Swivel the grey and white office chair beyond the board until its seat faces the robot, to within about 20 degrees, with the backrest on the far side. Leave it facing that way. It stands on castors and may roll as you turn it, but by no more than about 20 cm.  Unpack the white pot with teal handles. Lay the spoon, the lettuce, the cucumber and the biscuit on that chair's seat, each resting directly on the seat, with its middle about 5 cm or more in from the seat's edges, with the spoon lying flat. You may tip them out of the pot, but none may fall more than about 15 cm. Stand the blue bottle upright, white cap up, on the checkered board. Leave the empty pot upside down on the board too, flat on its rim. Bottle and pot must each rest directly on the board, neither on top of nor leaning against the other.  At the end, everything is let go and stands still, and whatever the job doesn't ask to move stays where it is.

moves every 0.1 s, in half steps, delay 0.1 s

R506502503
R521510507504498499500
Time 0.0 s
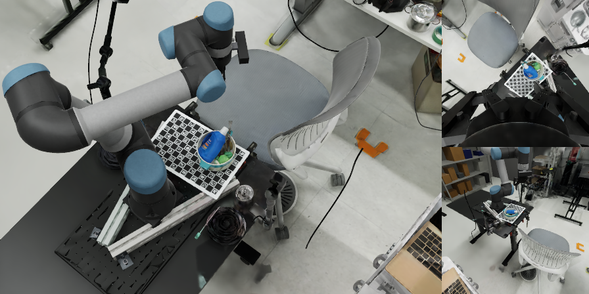C563 R499863491498600501513501401085

R547520512507496496500
R571532516513496493500
R591542519515494490500
R608550515518492487500
R620554511518490484500
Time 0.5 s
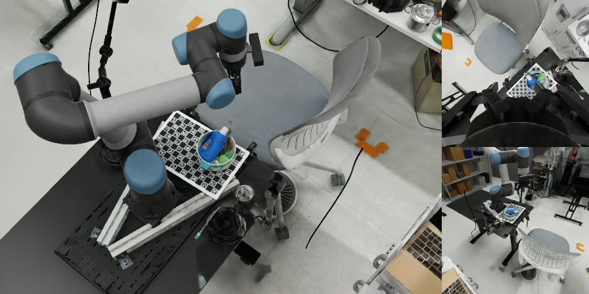C563 R513868494504600509516508402085

R629558502520490483500
R633562492520488480500
R631562480518488476500
R627562470515488473500
R618558462512488473500
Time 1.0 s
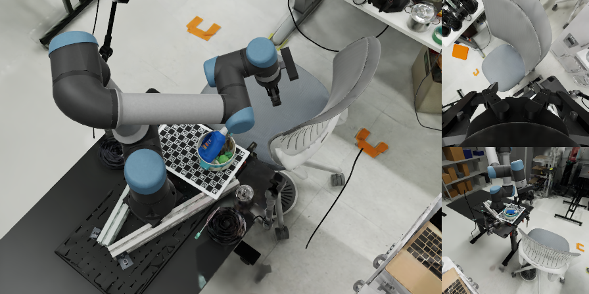C563 R543880493519595524528519406085

R607554456510488473500
R593548453507488473500
R577542452505490474500
R563536455503490477500
R548530460503492480500
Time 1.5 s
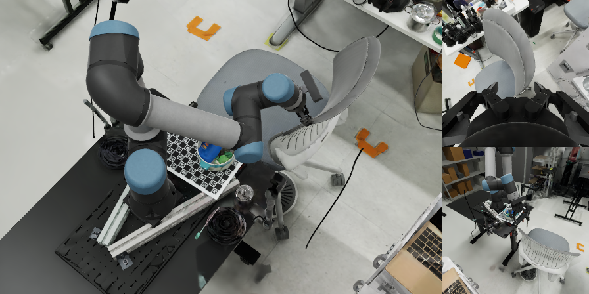C563 R566890483537587533540517410085

R533526468500494486500
R517518480501498493500
R506512491
R497508497
R497506500
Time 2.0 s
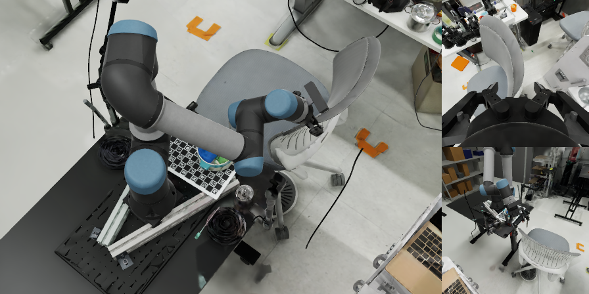C563 R573893478544583535544514411085

R497506500
R497504500
R497506500
R497504500
hold
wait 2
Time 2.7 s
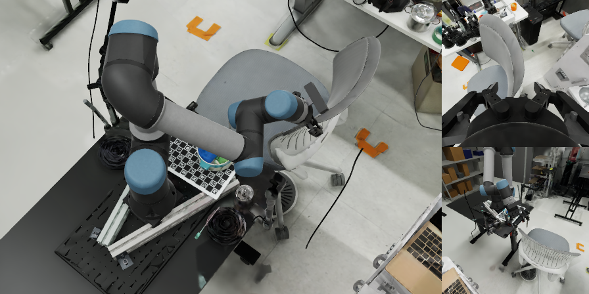C563 R573894478543583535544514411085

hold
R504510504500500500484
R509520508500500500484
R513528513500500500485
R513528513
R510520513
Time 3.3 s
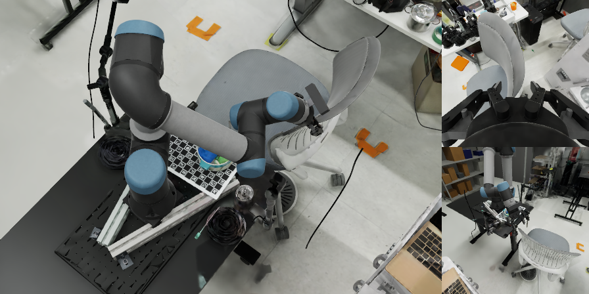C563 R574897479543583535544514411069

R511520511499500499484
R513520513499500499484
R514526514500500500485
R514526517
R513520513
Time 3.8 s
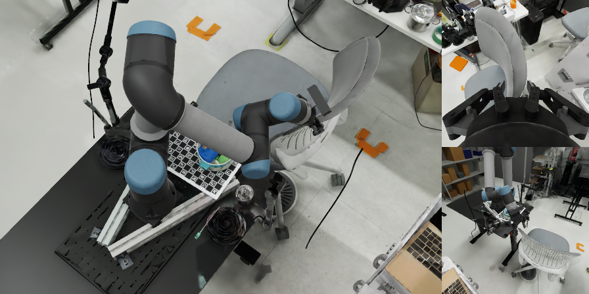C563 R576903482543583535544514411053

R510512510499500499492
R506506506499500499492
R504502504499500499485
R503500503500498500492
R503498503500498500486
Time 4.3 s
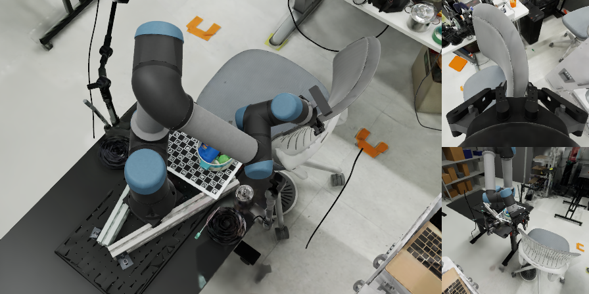C563 R578905483543583535544514411041

R503498503500500500492
R503498503500500500485
R503498503501500499492
R501498504501498499470
R501496501500500497477
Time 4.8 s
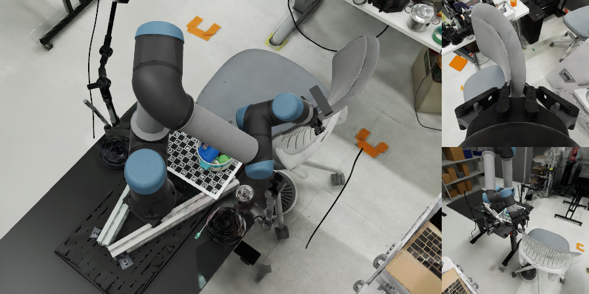C563 R578906483543583535544514411023

R500498500499500499477
R501498499499500499477
hold
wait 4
R513498504500496500490
R523498508500490500490
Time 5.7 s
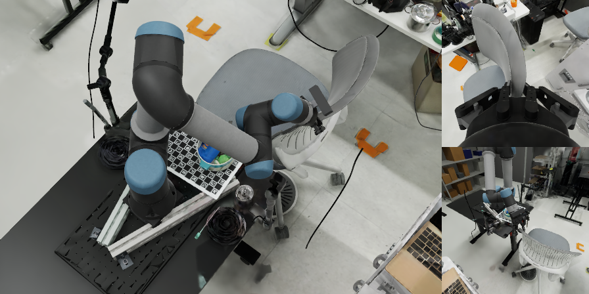C563 R578906483543583535545514412023

R533498512500486500490
R524498510500490500490
R524498510501490499490
R526498511501490499490
R533498515501486499490
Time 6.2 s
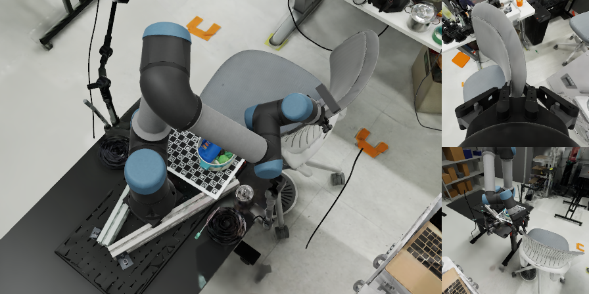C563 R583906485540583538552514416023

R533498515500488500490
R533498518500486500490
R531498517500486500490
R527498515501488499490
R526498517501488499490
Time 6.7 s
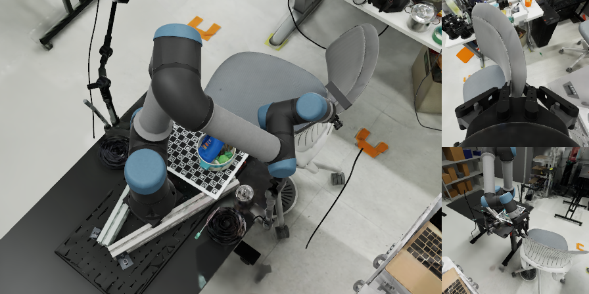C563 R590906488536583542560514421023

R527498518500488500490
R529498522500486500490
R529498522500486500490
R529498522501486499490
R529498522503486500490
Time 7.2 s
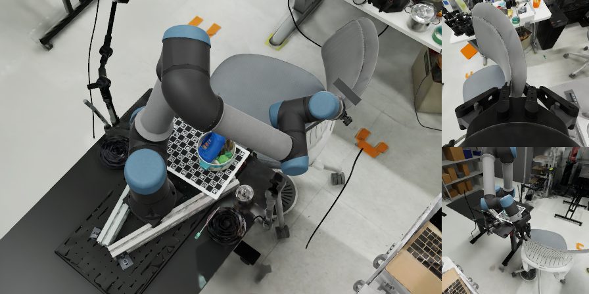C563 R596906492532583545567513427022

R524498521503488500490
R523498522500488500490
R524498524500488500490
R524498527500486500490
R524498527503486500490
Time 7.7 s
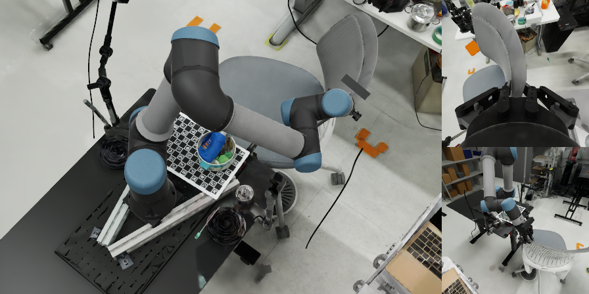C563 R601906496527583548574514434022

R524498527501486499490
R526498528501486499490
R522498524500488500490
R520498525501488501490
R519498527501488501490
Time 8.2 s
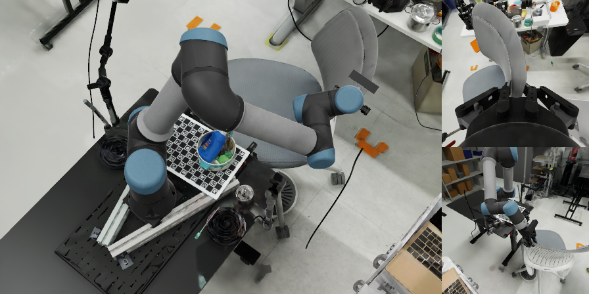C563 R607906500523583550580514442022

R522498532501486499490
R522498532501486499490
R522498532501486499490
R520498531501486501490
R517498528501488501490
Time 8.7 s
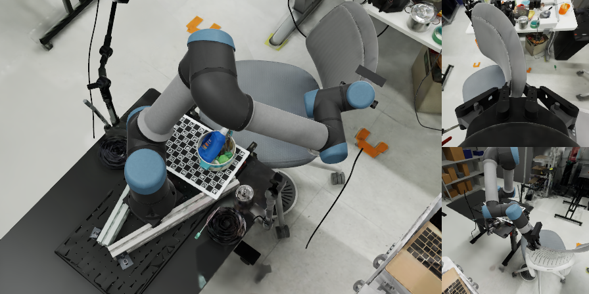C563 R612906506518583552586513450022

R516498529501488501490
R515498531501488499490
R517498534501486499490
R516498535503486500490
R516498535501486501490
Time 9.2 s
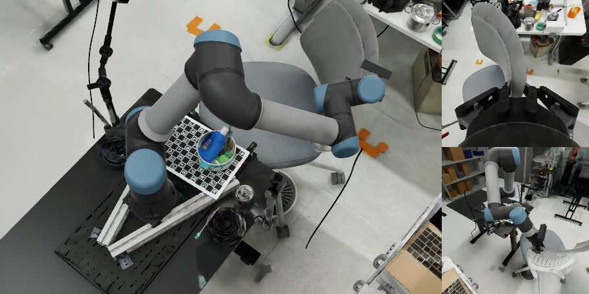C563 R615906511513583554590513458022

R516498535501486501490
R515500531501488501490
R513498532503488500490
R512498534501488499490
R512498537501486499490
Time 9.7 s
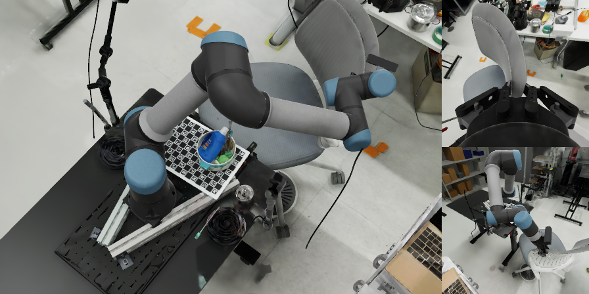C563 R619906517507583555593514467022

R512498537501486501490
R512498537501486501490
R512498537501486501490
R510498532501488499490
R509498534503486500490
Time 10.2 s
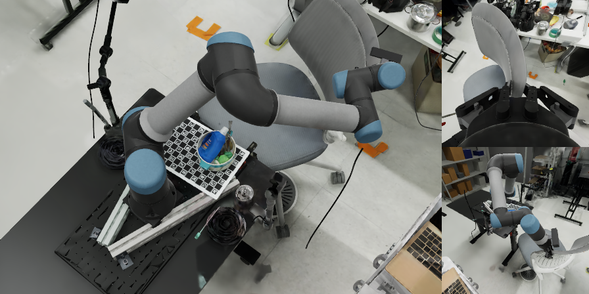C563 R622906524501584555596514477022

R508498535503486500490
R508498538501486501490
R506500540500486500490
R506500540500486500490
R506498540501486499490
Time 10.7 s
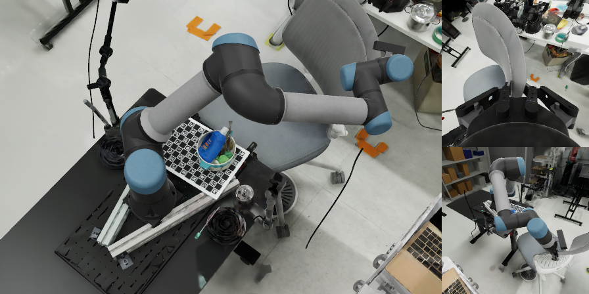C563 R624906530496583555598514487021

R505500532501488501490
R503498534501488501490
R503498537501488501490
R503500540503486500490
R502498541503486500490
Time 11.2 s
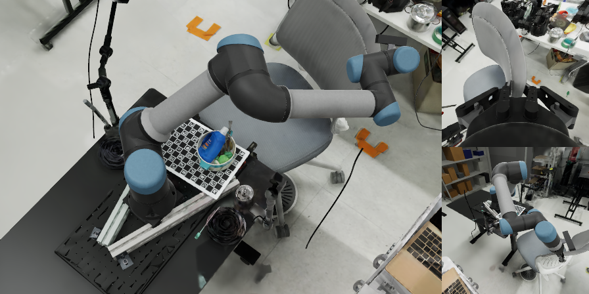C563 R626906537490583554599514496021

R501500540501486501490
R502500541500486500490
R502498535500488500490
R500498534500488500490
R498500534501488501490
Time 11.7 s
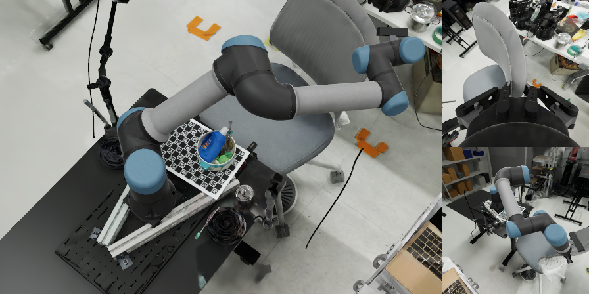C563 R627906544485584553599514506022

R498500540503486500490
R498500540503486500490
R498500540501486501490
R496500541501486501490
R496500535501488501490
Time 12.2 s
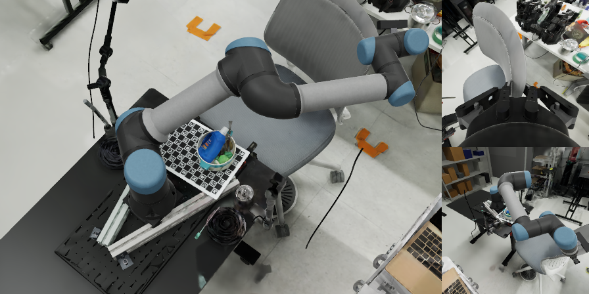C563 R627906551480583551598514516022

R495500534500488500490
R493500535500488500490
R492500540501486501490
R495500531501490501490
R495498520501494501538
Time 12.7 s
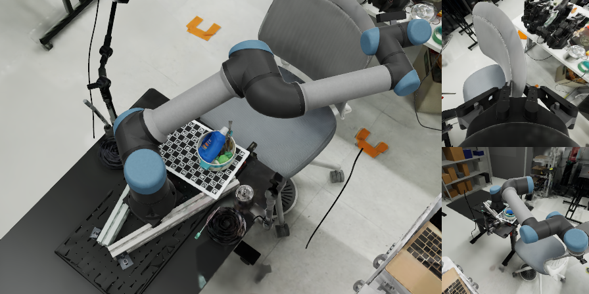C563 R627906558475583549596514525022

R496498510501500501538
R494500506501500501538
R496500504501500501529
R497470494500500503539
R503438486500500503527
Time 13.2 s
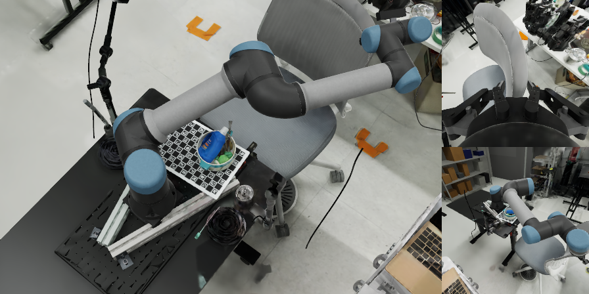C563 R627905559475583549595513527056

R483418469499500501525
R463420458500500500516
R440424450499502501505
R440422450
R461452465
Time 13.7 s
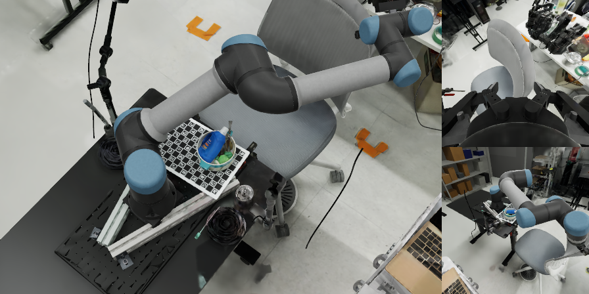C563 R620887552475583549595513527084

R484482482
R501506496
R500508494
R500508494
R500508494
R500506497
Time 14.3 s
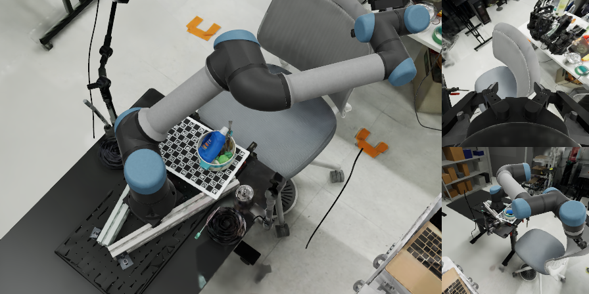C563 R617882549475583549595513527085

R500504497
R499504499
R500504500
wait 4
R497502500500498500500
R489506497499492499500
R476512493497486497500
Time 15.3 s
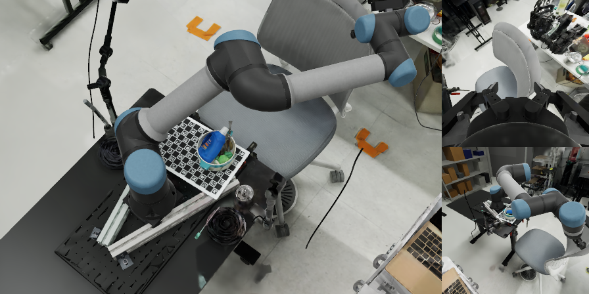C563 R616883549474583549595514527085

R460518489496478496500
R445520485494472494500
R432522481493464493500
R419526474491458492500
R409528470491452492500
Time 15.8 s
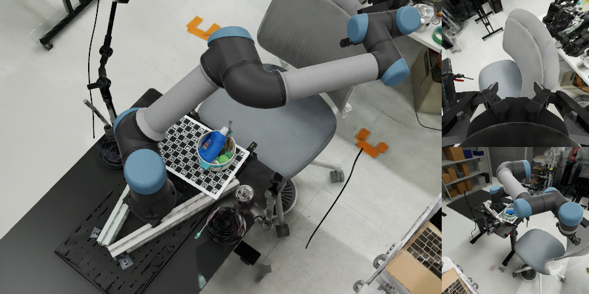C563 R606889545468586539588513545085

R398530462493446493500
R389528456493440496500
R380528451494436497500
R375526445494432500500
R369526437496430501500
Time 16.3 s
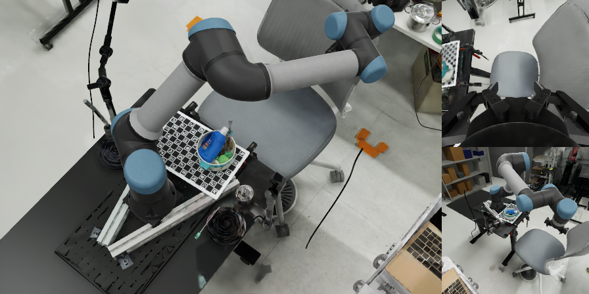C563 R582897535458589517561514578085

R367526430497428506500
R365524424499426510500
R366520420499426513500
R367516418499426516500
R372512417502430518500
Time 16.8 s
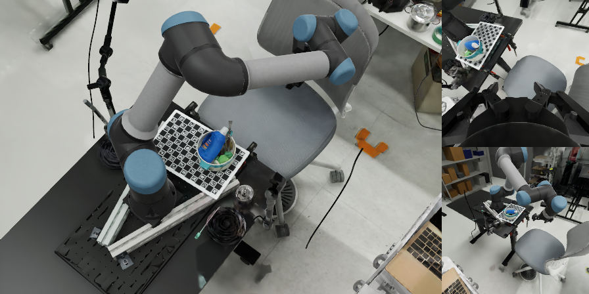C563 R552904517450586488507518598085

R377510417502432521500
R384508415503436523500
R393508418502438524500
R400504422503444525500
R410502429502450524500
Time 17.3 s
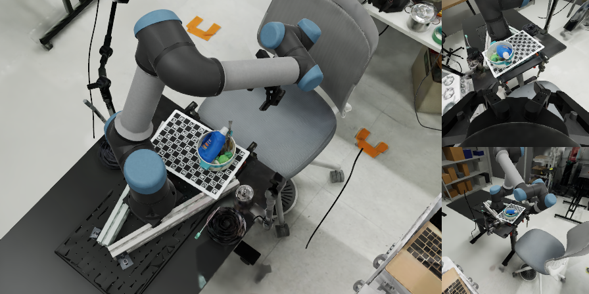C563 R526907498448577462455513588085

R423500436503456523500
R436500446503462520500
R450500457503470517500
R461500468500478511500
R477498481500486506500
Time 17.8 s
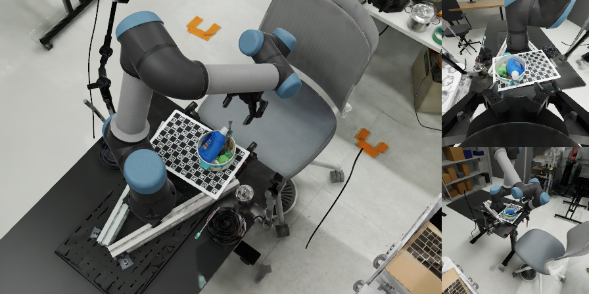C563 R511908485449569448429502571085

R489496492500494503500
R496496499
hold
hold
hold
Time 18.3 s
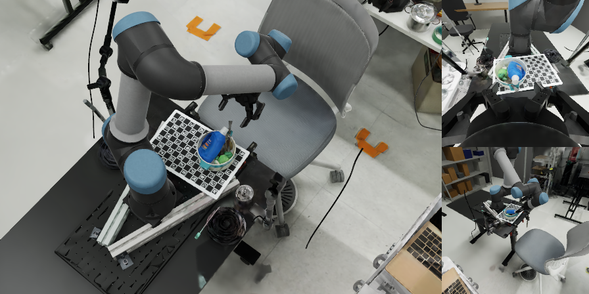C563 R509907483450568446426500568085

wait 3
R494508494500500500481
R489518489500500500481
R484524482500500500482
R487518485
R488518483500500500481
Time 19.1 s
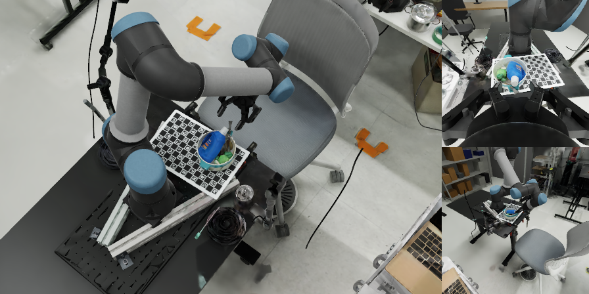C563 R506910481450568446426500568066

R488518483500500500481
R487522479500500500483
R490518482
R496512487
R498508493
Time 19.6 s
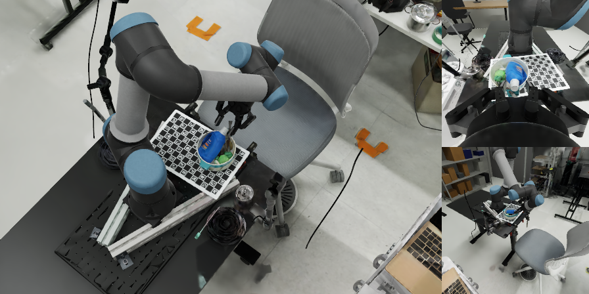C563 R503914478450568446426500567047

R500504494500500500460
R501502496500500500460
R503500497500500500460
R501500499499500499469
R501500499499500499479
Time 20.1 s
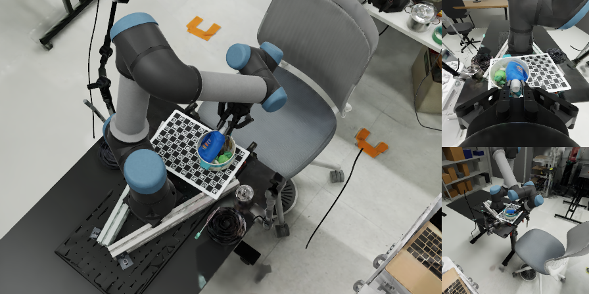C563 R503915477450568446426500567021

R501500499500500500479
R501500499500500500479
hold
hold
hold
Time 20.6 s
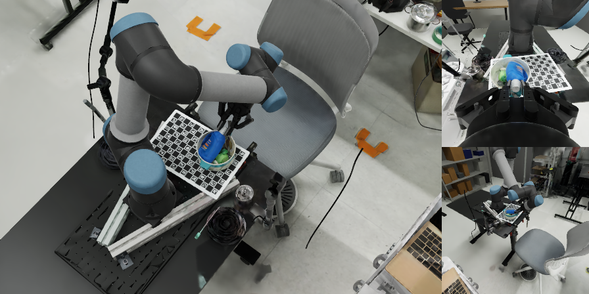C563 R503915477451568446426500567021

hold
R501452504
R504402507503500497490
R492382514514500488490
R476400516524500478490
R461424518534500471490
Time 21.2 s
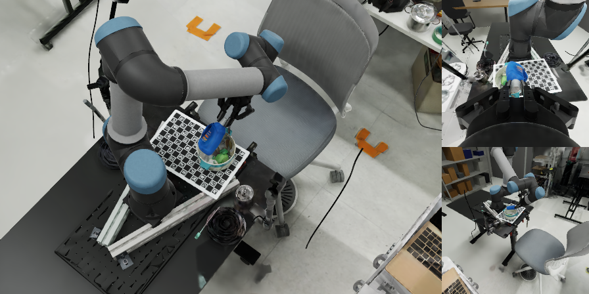C563 R503900478453572449426500567021

R459434516533500468490
R456442516535500470490
R458442518533500468490
R472462512521500481490
R486484506508500491490
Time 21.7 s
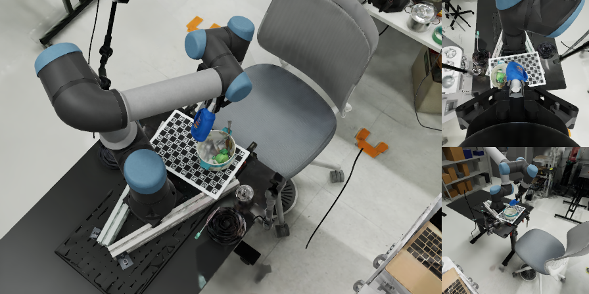C563 R494885482473592470426500568021

hold
hold
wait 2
R493504502504498499490
R475512506514496491490
R449526509525494480490
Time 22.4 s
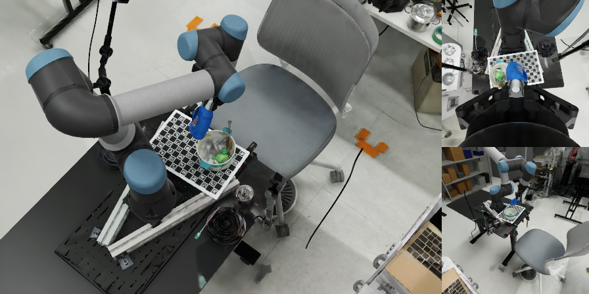C563 R492885482476593473426500567021

R428538514536492471490
R420550517545488465490
R420558522549484464490
R427562524548484463490
R437560525542484465490
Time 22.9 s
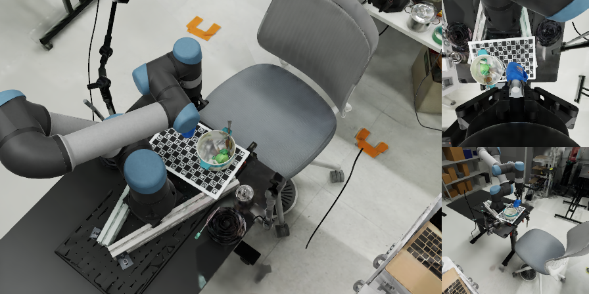C563 R476895486500600503420498560021

R454548522535486473490
R471532516524490481490
R489514506511494491490
R497504500
hold
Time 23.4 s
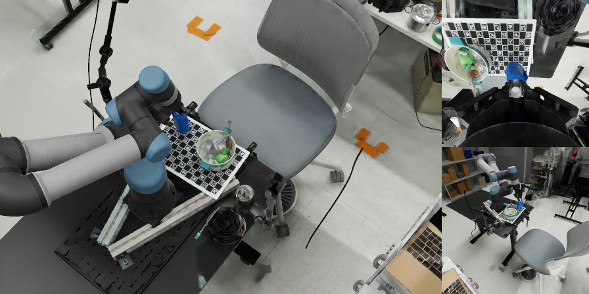C563 R468903489515596524415500553021

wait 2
R500502500
R500504500
R501506501
R501506501
R500504500
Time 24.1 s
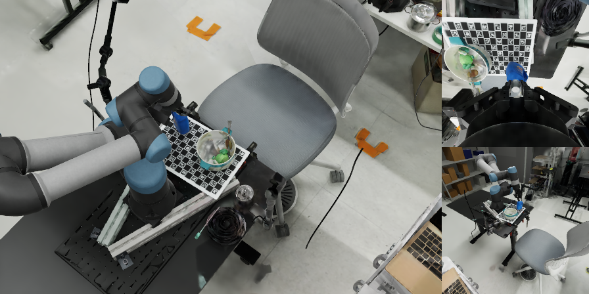C563 R468904490515596524415500553021

R499506499
R500506500
R500508500
R500506500
R500506500
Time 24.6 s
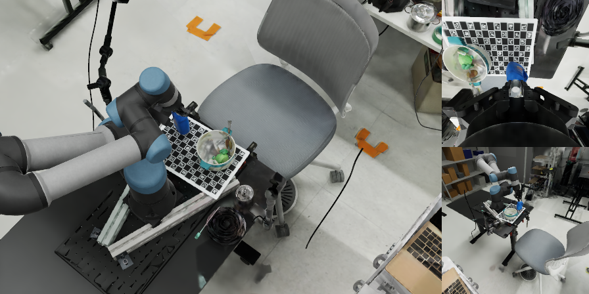C563 R468905490515596524415500553021

R500506500
R500506500
R500508500
R500506500
R500506500
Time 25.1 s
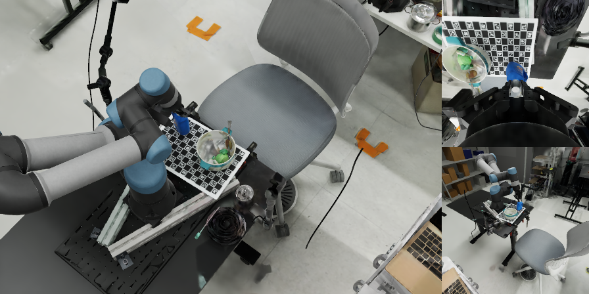C563 R468906490516596524415501553021

R500500500
hold
hold
hold
R500502500500500500521
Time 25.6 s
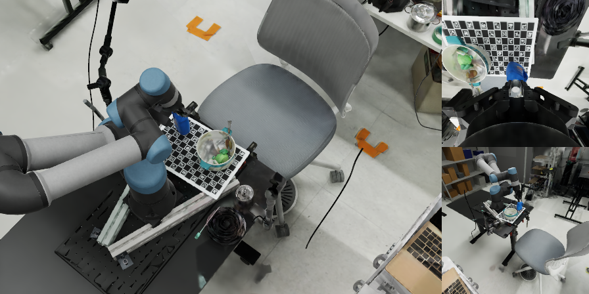C563 R468906490516596524415501553021

R500502500500500500521
R500500500500500500521
R500500500500500500514
hold
hold
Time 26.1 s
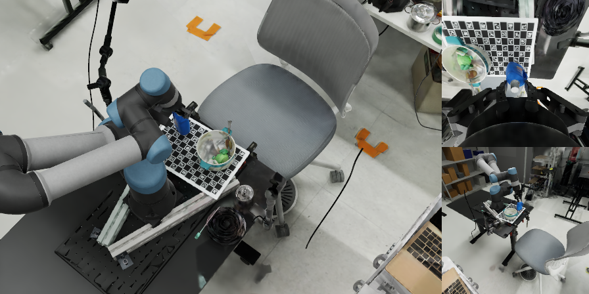C563 R468906490515596524415500553042

R500472500
R500446500
R500426500
R500428500
R501452501
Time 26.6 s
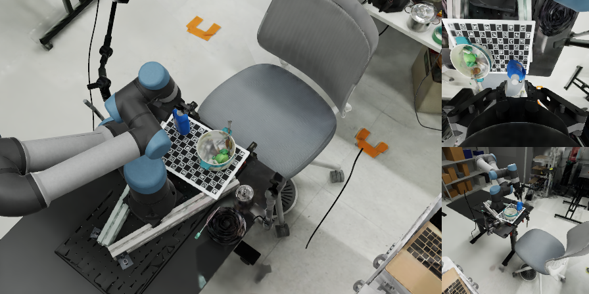C563 R468897490515596524415500553042

R501478501
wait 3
R506498500499498499500
R523500500494494500500
R548504496486488500500
R575510495477484503500
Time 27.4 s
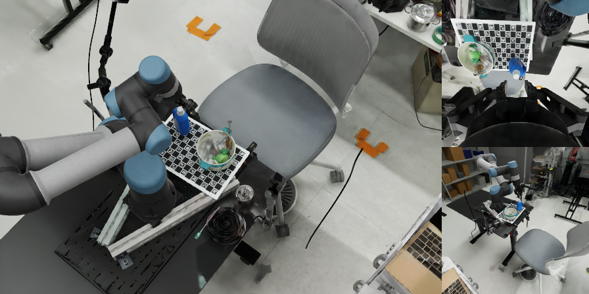C563 R470893490515596522414502551042

R593516493473478505500
R606524489472476509500
R613534484472472512500
R614544480473472513500
R609550477476474513500
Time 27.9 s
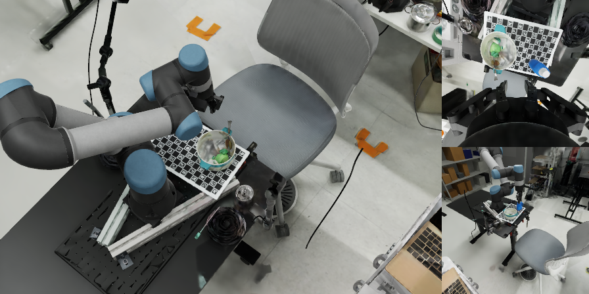C563 R492898487507600504406505533042

R593548476479478513500
R573542479483482512500
R548528485490488507500
R523512491497494503500
R507502496
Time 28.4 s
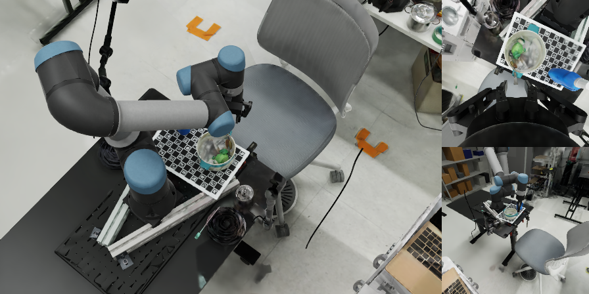C563 R508907483498600491402500518042

hold
hold
hold
R501512499
R501524499
R499534499
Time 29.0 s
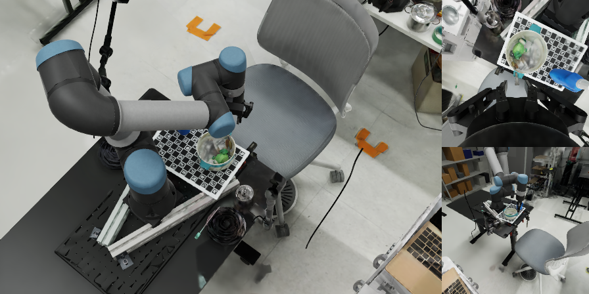C563 R509908483498600491402500518042

R497534497500498500500
R496534499
R496536499
R497524497
R497516497
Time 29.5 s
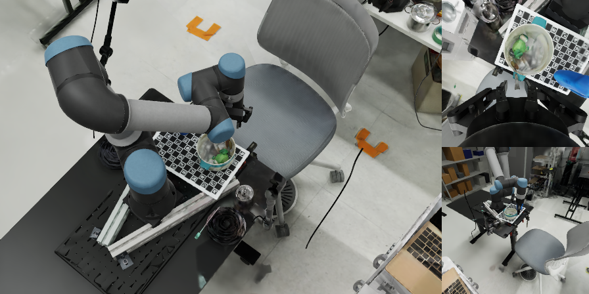C563 R509916483499600492401500517042

R499508499
R497508500499498501460
R497504500499498501460
R496504499499498501460
R499502499500500500473
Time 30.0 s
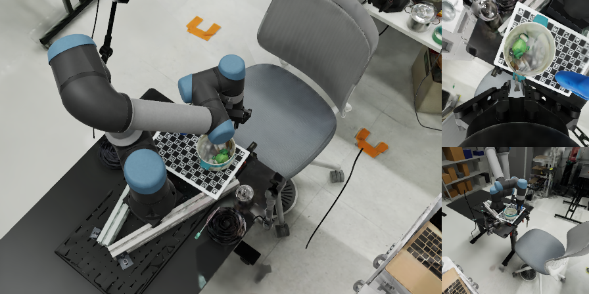C563 R509917483498600491401500516020

R499502499500500500487
R499500499500500500488
R499500499500500500488
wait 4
R502474507
R503448514
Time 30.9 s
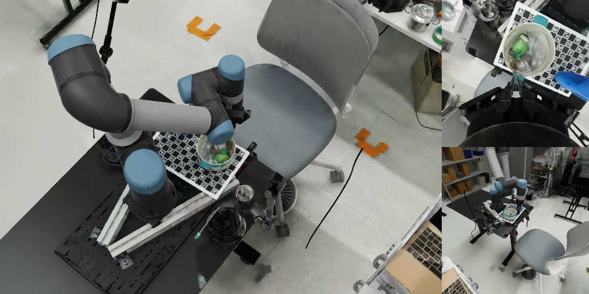C563 R508917483498600491401500516012

R505428521
R505426524
R508422541
R509420556
R514418575
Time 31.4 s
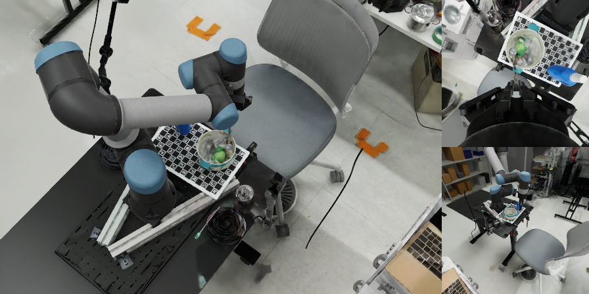C563 R509902488498600491401500516012

R512420582
R509450556
R503478525
hold
R500498503
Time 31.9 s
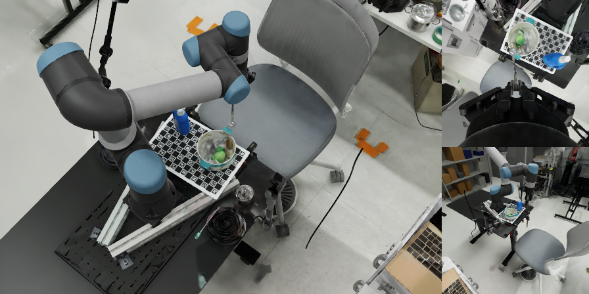C563 R511890500498600491401500516012

R501498504
R501498504
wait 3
R504502504
R517508508497498500490
R537518516493496502490
R561530526489494500490
R580546536486492500490
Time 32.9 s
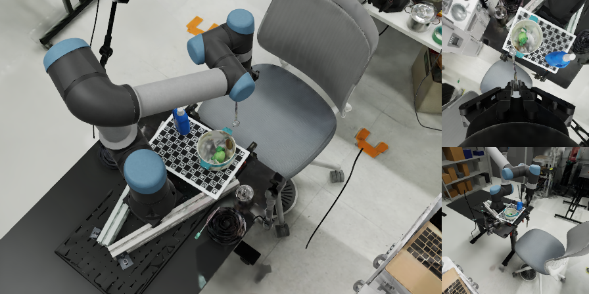C563 R516892502498599489401500515012

R593562543484490499490
R604582548482490499490
R608600552479488499490
R611622555477486500490
R607644556477484500490
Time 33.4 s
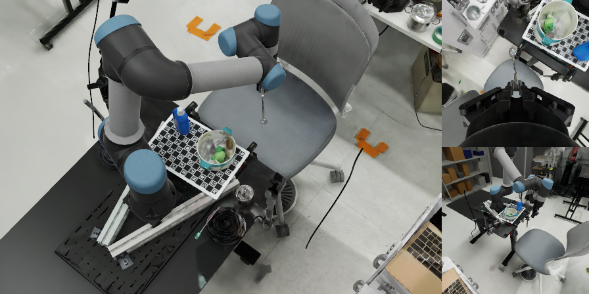C563 R538909512500597475400502507012

R601664554477484500490
R590678551476484499490
R576688543476484499490
R561696537476486499490
R544696526477486500490
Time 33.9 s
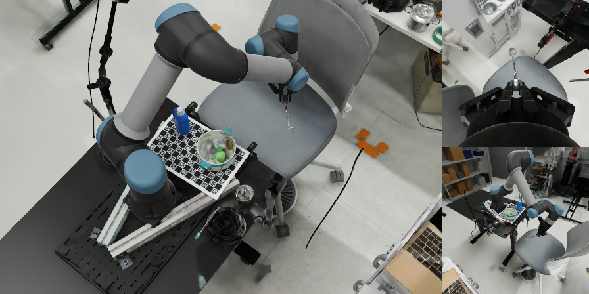C563 R559948524504591458400502494012

R530690518480486500490
R517676508483486500490
R511654503484488499490
R504628499486490500490
R499596496489492500490
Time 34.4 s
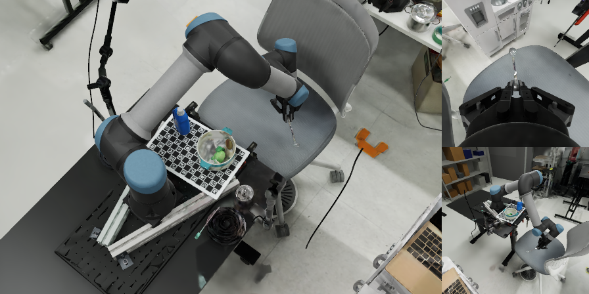C563 R565987527509584446401501484012

R496562496493496502490
R497528497
R499508499
hold
hold
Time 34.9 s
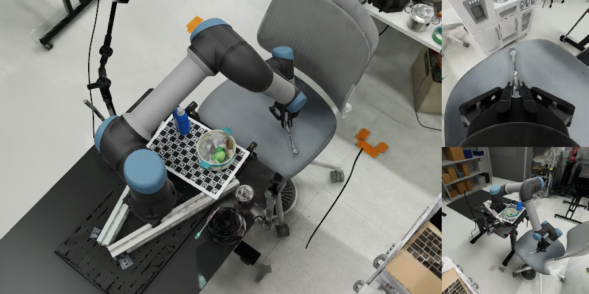C563 R564997527510582443402500482012

hold
R499502499500500500526
R499502499500500500526
R499500499500500500526
R499500499500500500517
R493456499497502500506
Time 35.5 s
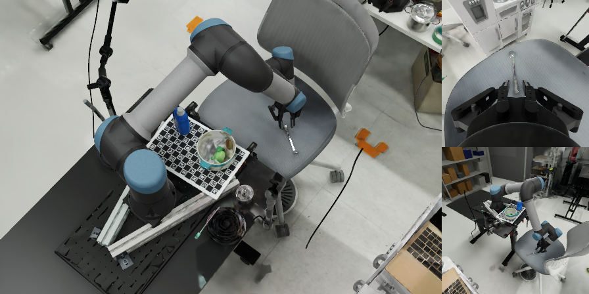C563 R564998527510582444402500482035

R486412500493504502500
R469396483480512503500
R456414468472520503500
R446428456465524505505
R447428457468524505505
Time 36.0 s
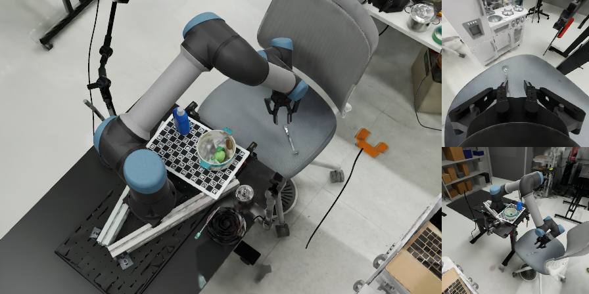C563 R557982523502573432401495491039

R448428458468524505506
R450426457466524503500
R448426458466524503500
R448428458466524503500
R446426458468524505500
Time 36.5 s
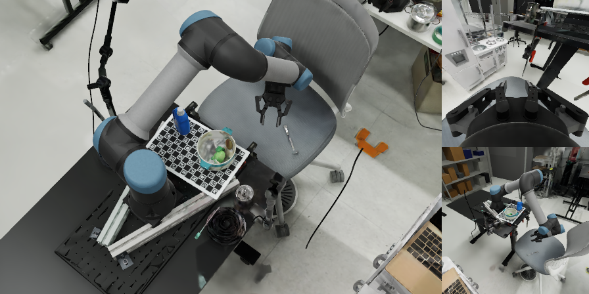C563 R544967512485551416401491512045

R446424456468524505500
R443416453468526505505
R440410450466526503505
R436402449468524505506
R436402449470522505500
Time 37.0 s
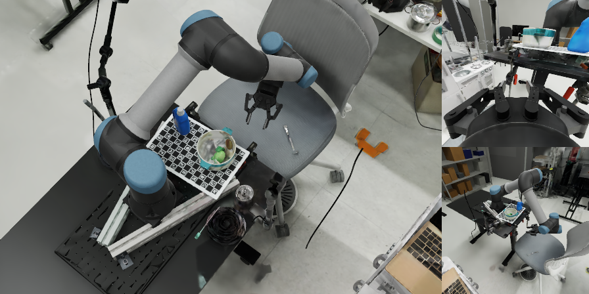C563 R530949501467526409406492533050

R436400449473522505500
R436400449472522503500
R436398449475520503500
R436398451475520503500
R460434469484512502500
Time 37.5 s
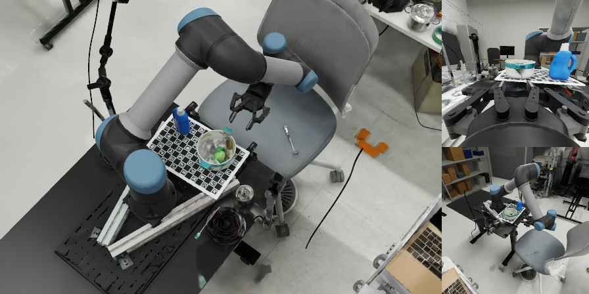C563 R515927490452504412412498548051

R483470486492506500500
R501496499
hold
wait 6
R494500489
R488500480
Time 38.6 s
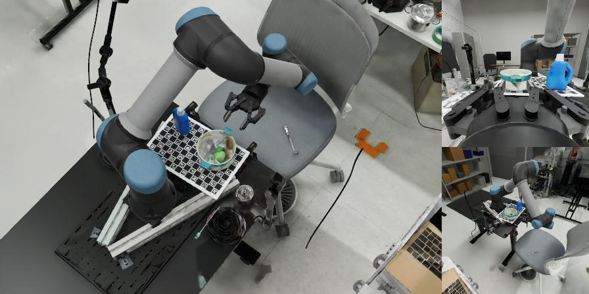C563 R511921487448499414414500552051

R484500471
R485500472
R484500471
R485500472
R488500480
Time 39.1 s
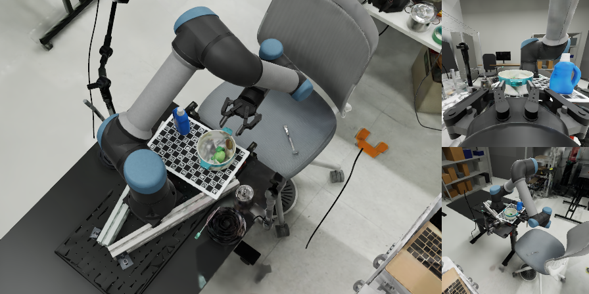C563 R508921481448499414414500552051

R494500489
R497502494
R498502493501500499460
R500502497501500499460
R501500499500500500460
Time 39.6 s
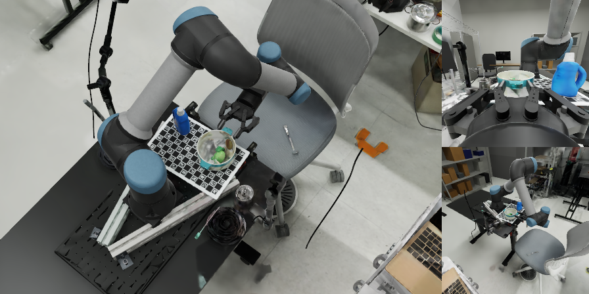C563 R506921478448500415415500552043

R500500500500500500464
R500500500500500500465
R500502500500500500465
R500500500500500500465
hold
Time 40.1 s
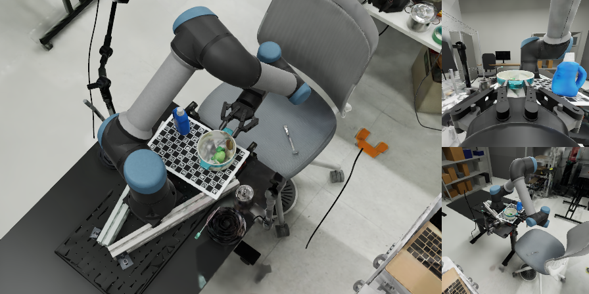C563 R506921478448500415415501552035

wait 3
R504476501
R507450501500502500490
R537432511501518499490
R565432519503532497490
R588434527504542496490
R588434527504542496490
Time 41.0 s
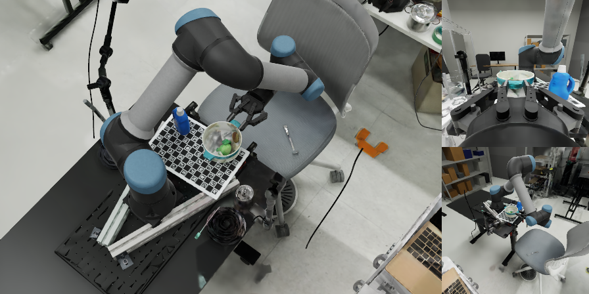C563 R514910481438501422422501562035

R588436527504542496490
R588438527504542496490
R590438528504542496490
R590440528504542496490
R557462519504526499490
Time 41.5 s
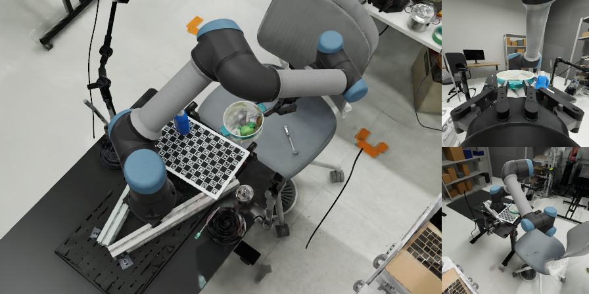C563 R534895487416506447446501584035

R524486507501512501490
hold
hold
hold
hold
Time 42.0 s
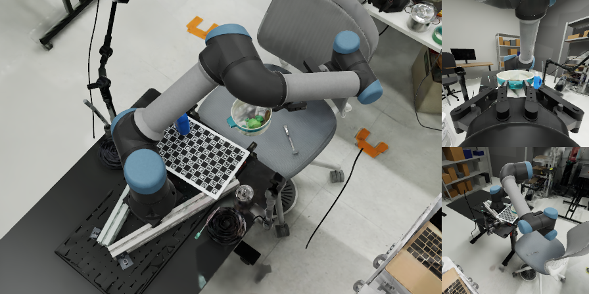C563 R539891489412507454454500589035

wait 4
R497510506497502497490
R489538523493510490490
R479576547487524482490
R470614574481536476490
R466642595474548472490
R465662611470556474490
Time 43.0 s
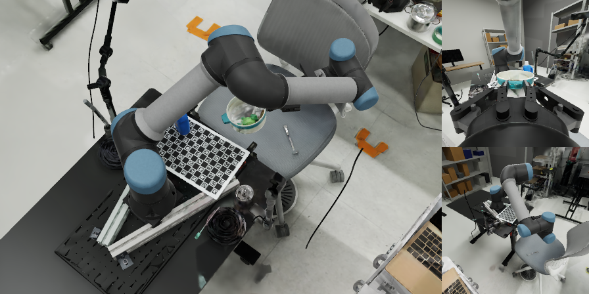C563 R536906498406514468470513595035

R468670622469564475490
R472672629467568479490
R478662629470568485490
R483648626473568490490
R489626615479564496490
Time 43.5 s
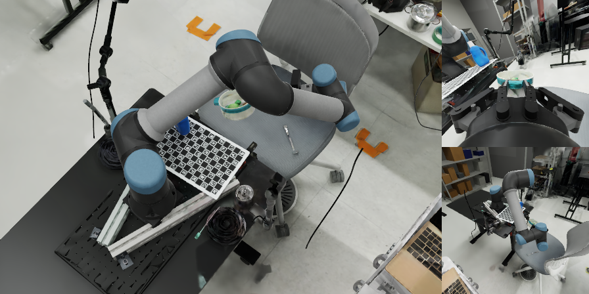C563 R530944526405529513523537590035

R493602599482558502490
R495578579487548504490
R497554558492536506490
R496532535496522504490
R495514517497508503490
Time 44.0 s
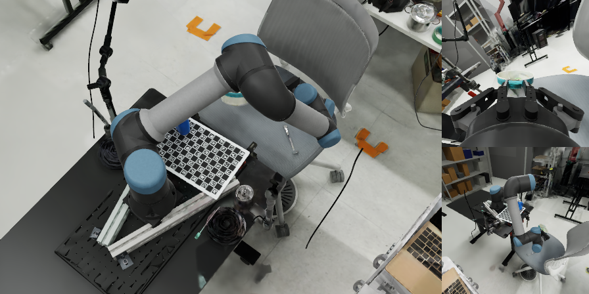C563 R530964545417531546555547569035

R493504504
R493502502
R494502500
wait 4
R501510501487506507490
R503520503473510516490
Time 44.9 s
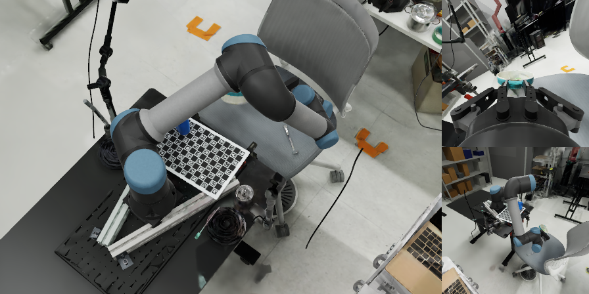C563 R530965546417531547556549567035

R503528503462514522490
R504528504462514522490
R504528504462514522490
R506528506464514520490
R506528503464514520490
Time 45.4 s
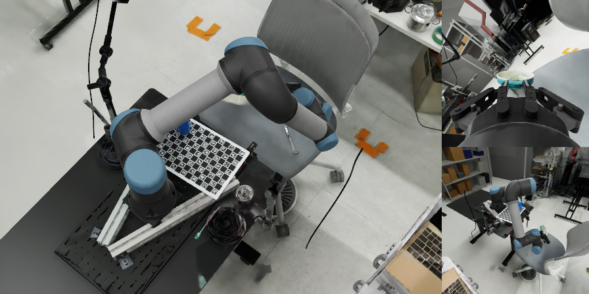C563 R530971547417531547552573544035

R504530504464514520490
R506524503464514520490
R506520503468512519490
R504512501471512516490
R504510501473510516490
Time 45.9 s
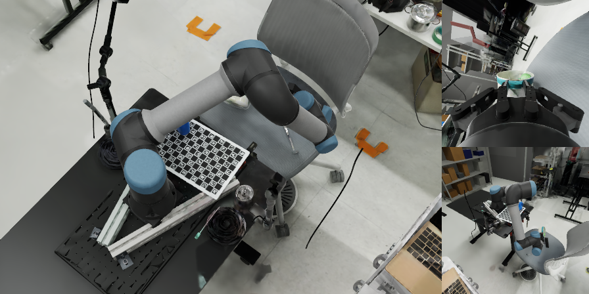C563 R531976548417531547543589516035

R504508501473510516490
R504508501473510516490
R507506496476510513490
R511504489479508510490
R515502481483506509490
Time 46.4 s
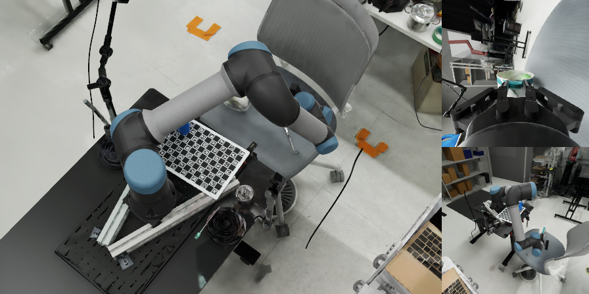C563 R532978547417531547532594495035

R519500477486506509490
R521500476487506507490
R522500474487506507490
R521500476487506507490
R522498474487506507490
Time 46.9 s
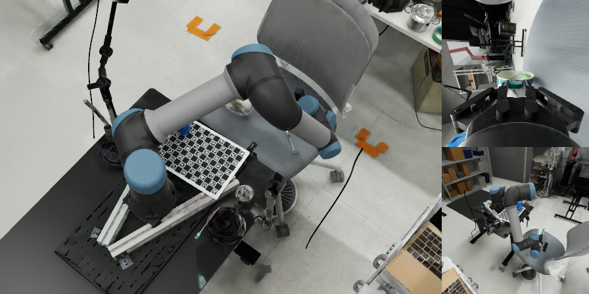C563 R535978543417531547526595483035

R522498474487506507490
R522500474487504507490
R524498476487504507490
R522500474487506507490
R522498474487506507490
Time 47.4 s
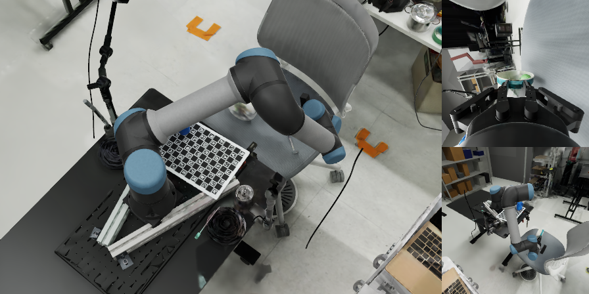C563 R539978537417531547520594472035

R522500474489506506490
R522498474489504506490
R522500474487506507490
R522500474487506507490
R522500474487506507490
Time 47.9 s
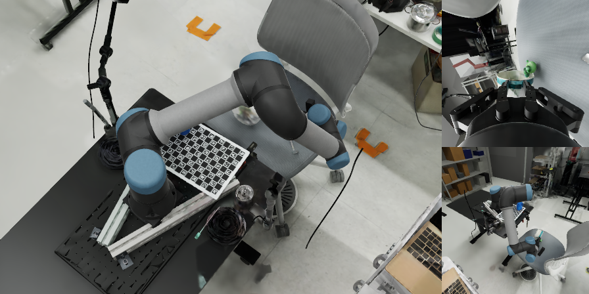C563 R543977532417531547513592463035

R521500473487506507490
R521500473487506507490
R521500473487506507490
R522500474487504507490
R522500474487504507490
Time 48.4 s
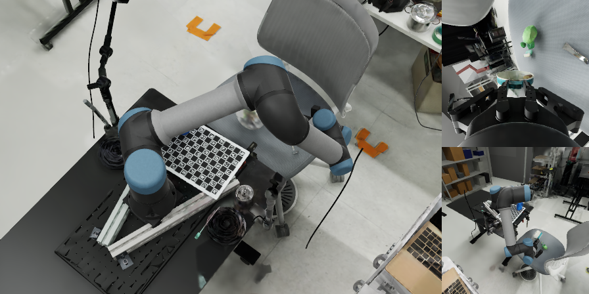C563 R547977527417531547507588453035

R522500474487506507490
R522500474487506507490
R522500474487506507490
R515476481477498509490
R507450487468490513490
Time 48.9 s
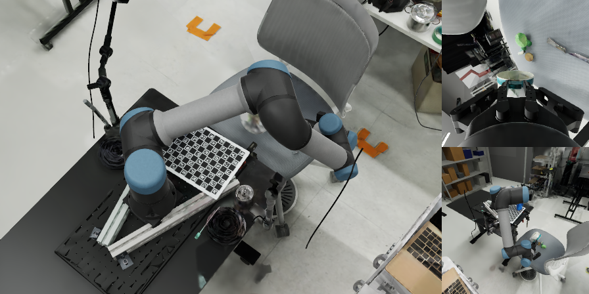C563 R551977522417531546500583444035

R501428493461484515490
R498426493461484515490
R493420487461484512490
R488416483461484512490
R483410478462484513490
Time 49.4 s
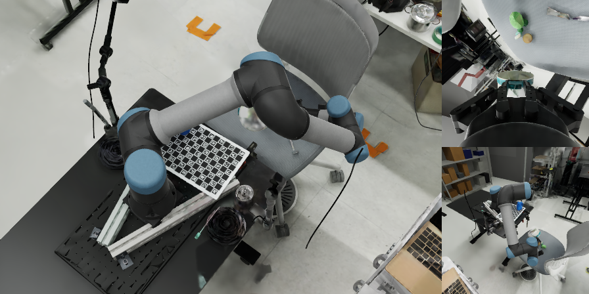C563 R550962519409532527499563422035

R480408475462484513490
R478406473462484513490
R478406473461484512490
R478408473461484512490
R477406475461484512490
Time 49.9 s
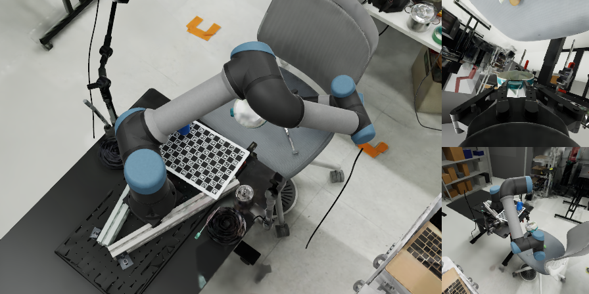C563 R544942513404526505504536407035

R477406475462484513490
R478406476462484513490
R478408473462484513490
R478406473461484512490
R486438483476490507490
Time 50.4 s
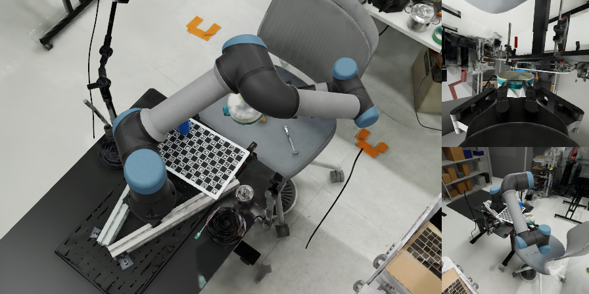C563 R538922507402513487514507401035

R496470496490494502490
R503494503
R503494500
R503496500
R503496500
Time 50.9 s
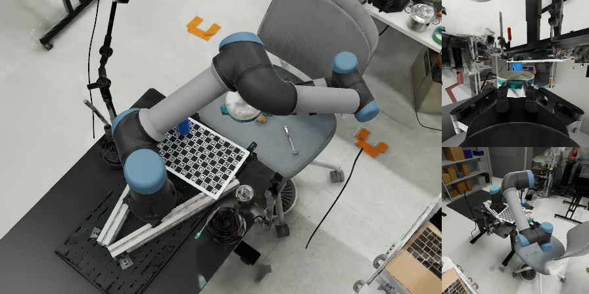C563 R537917506402510482518500402035

hold
hold
hold
R489502492500494500490
R459514474499478501490
R420528447496456504490
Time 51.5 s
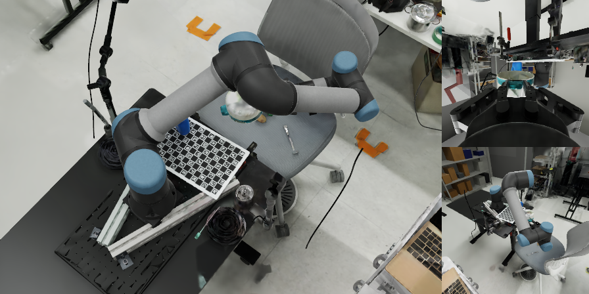C563 R536917505403510480521499402035

R393538421496436507490
R385538403496426507490
R391534394496422507490
R408526399496426507490
R432520418496438507490
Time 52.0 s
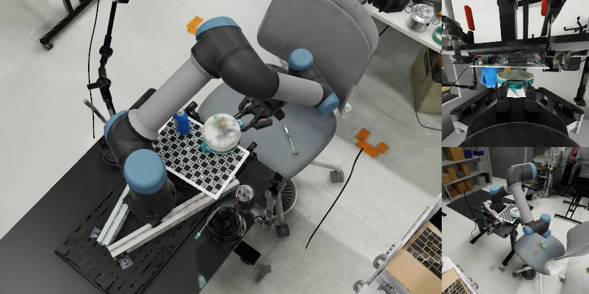C563 R513925485425504434566499425035

R460512447497460506490
R481506476499482501490
R494500494
hold
hold
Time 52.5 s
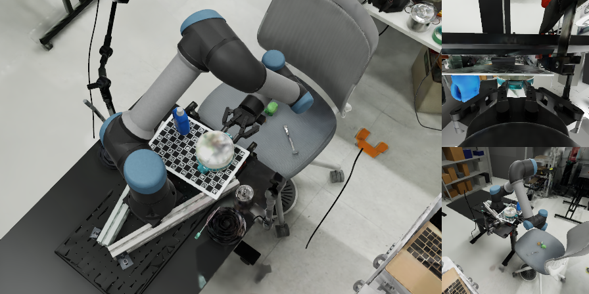C563 R506927476443501418582500443035

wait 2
R499506501
R500512500
R499518499
R499520499
R499514499499500501520
R500508500499500501520
R500502500499500501520
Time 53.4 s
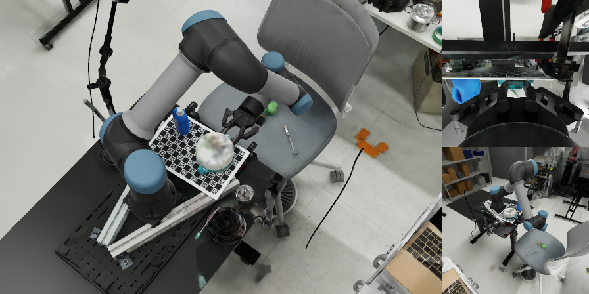C563 R506929476443502418582500443038

R500504500500500500515
hold
hold
R520470531
R542438560
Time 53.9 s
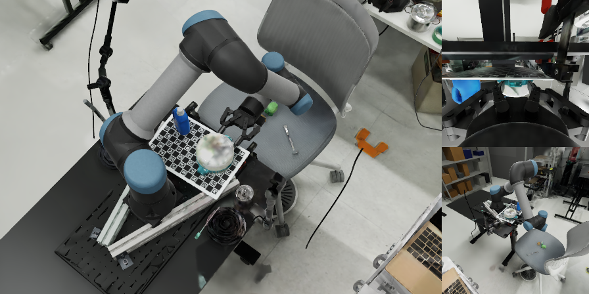C563 R507929477443501418582500443055

R551402571500502500515
R540390559500502500515
R533378549500500500529
R532378548501500499517
R520420531501500499514
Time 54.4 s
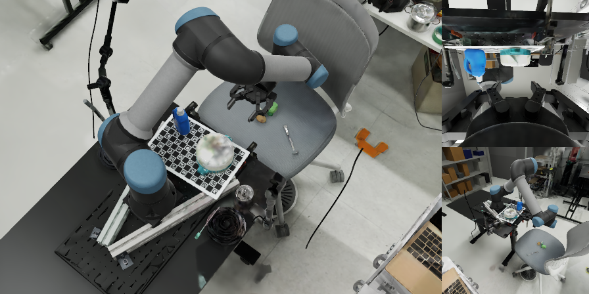C563 R516907490442500418582500442077

R509466514
hold
hold
hold
hold
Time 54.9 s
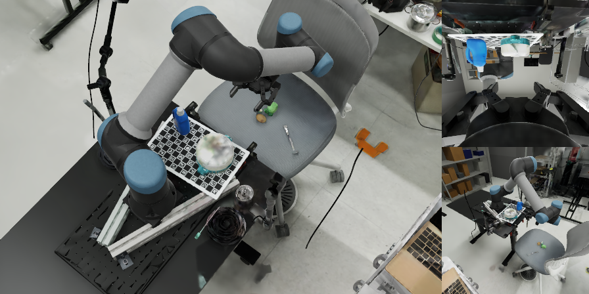C563 R518900493442501418582500442085

hold
hold
hold
hold
hold
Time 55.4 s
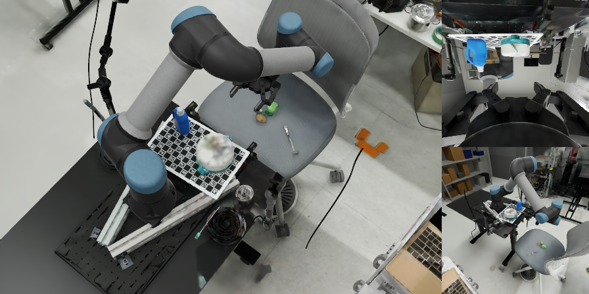C563 R518900493442501418582500442085

hold
hold
hold
hold
hold
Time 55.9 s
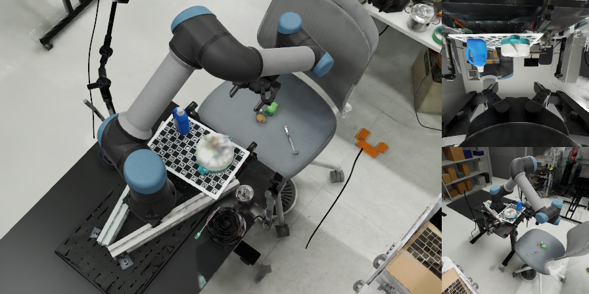C563 R518900493442501418582500442085

done
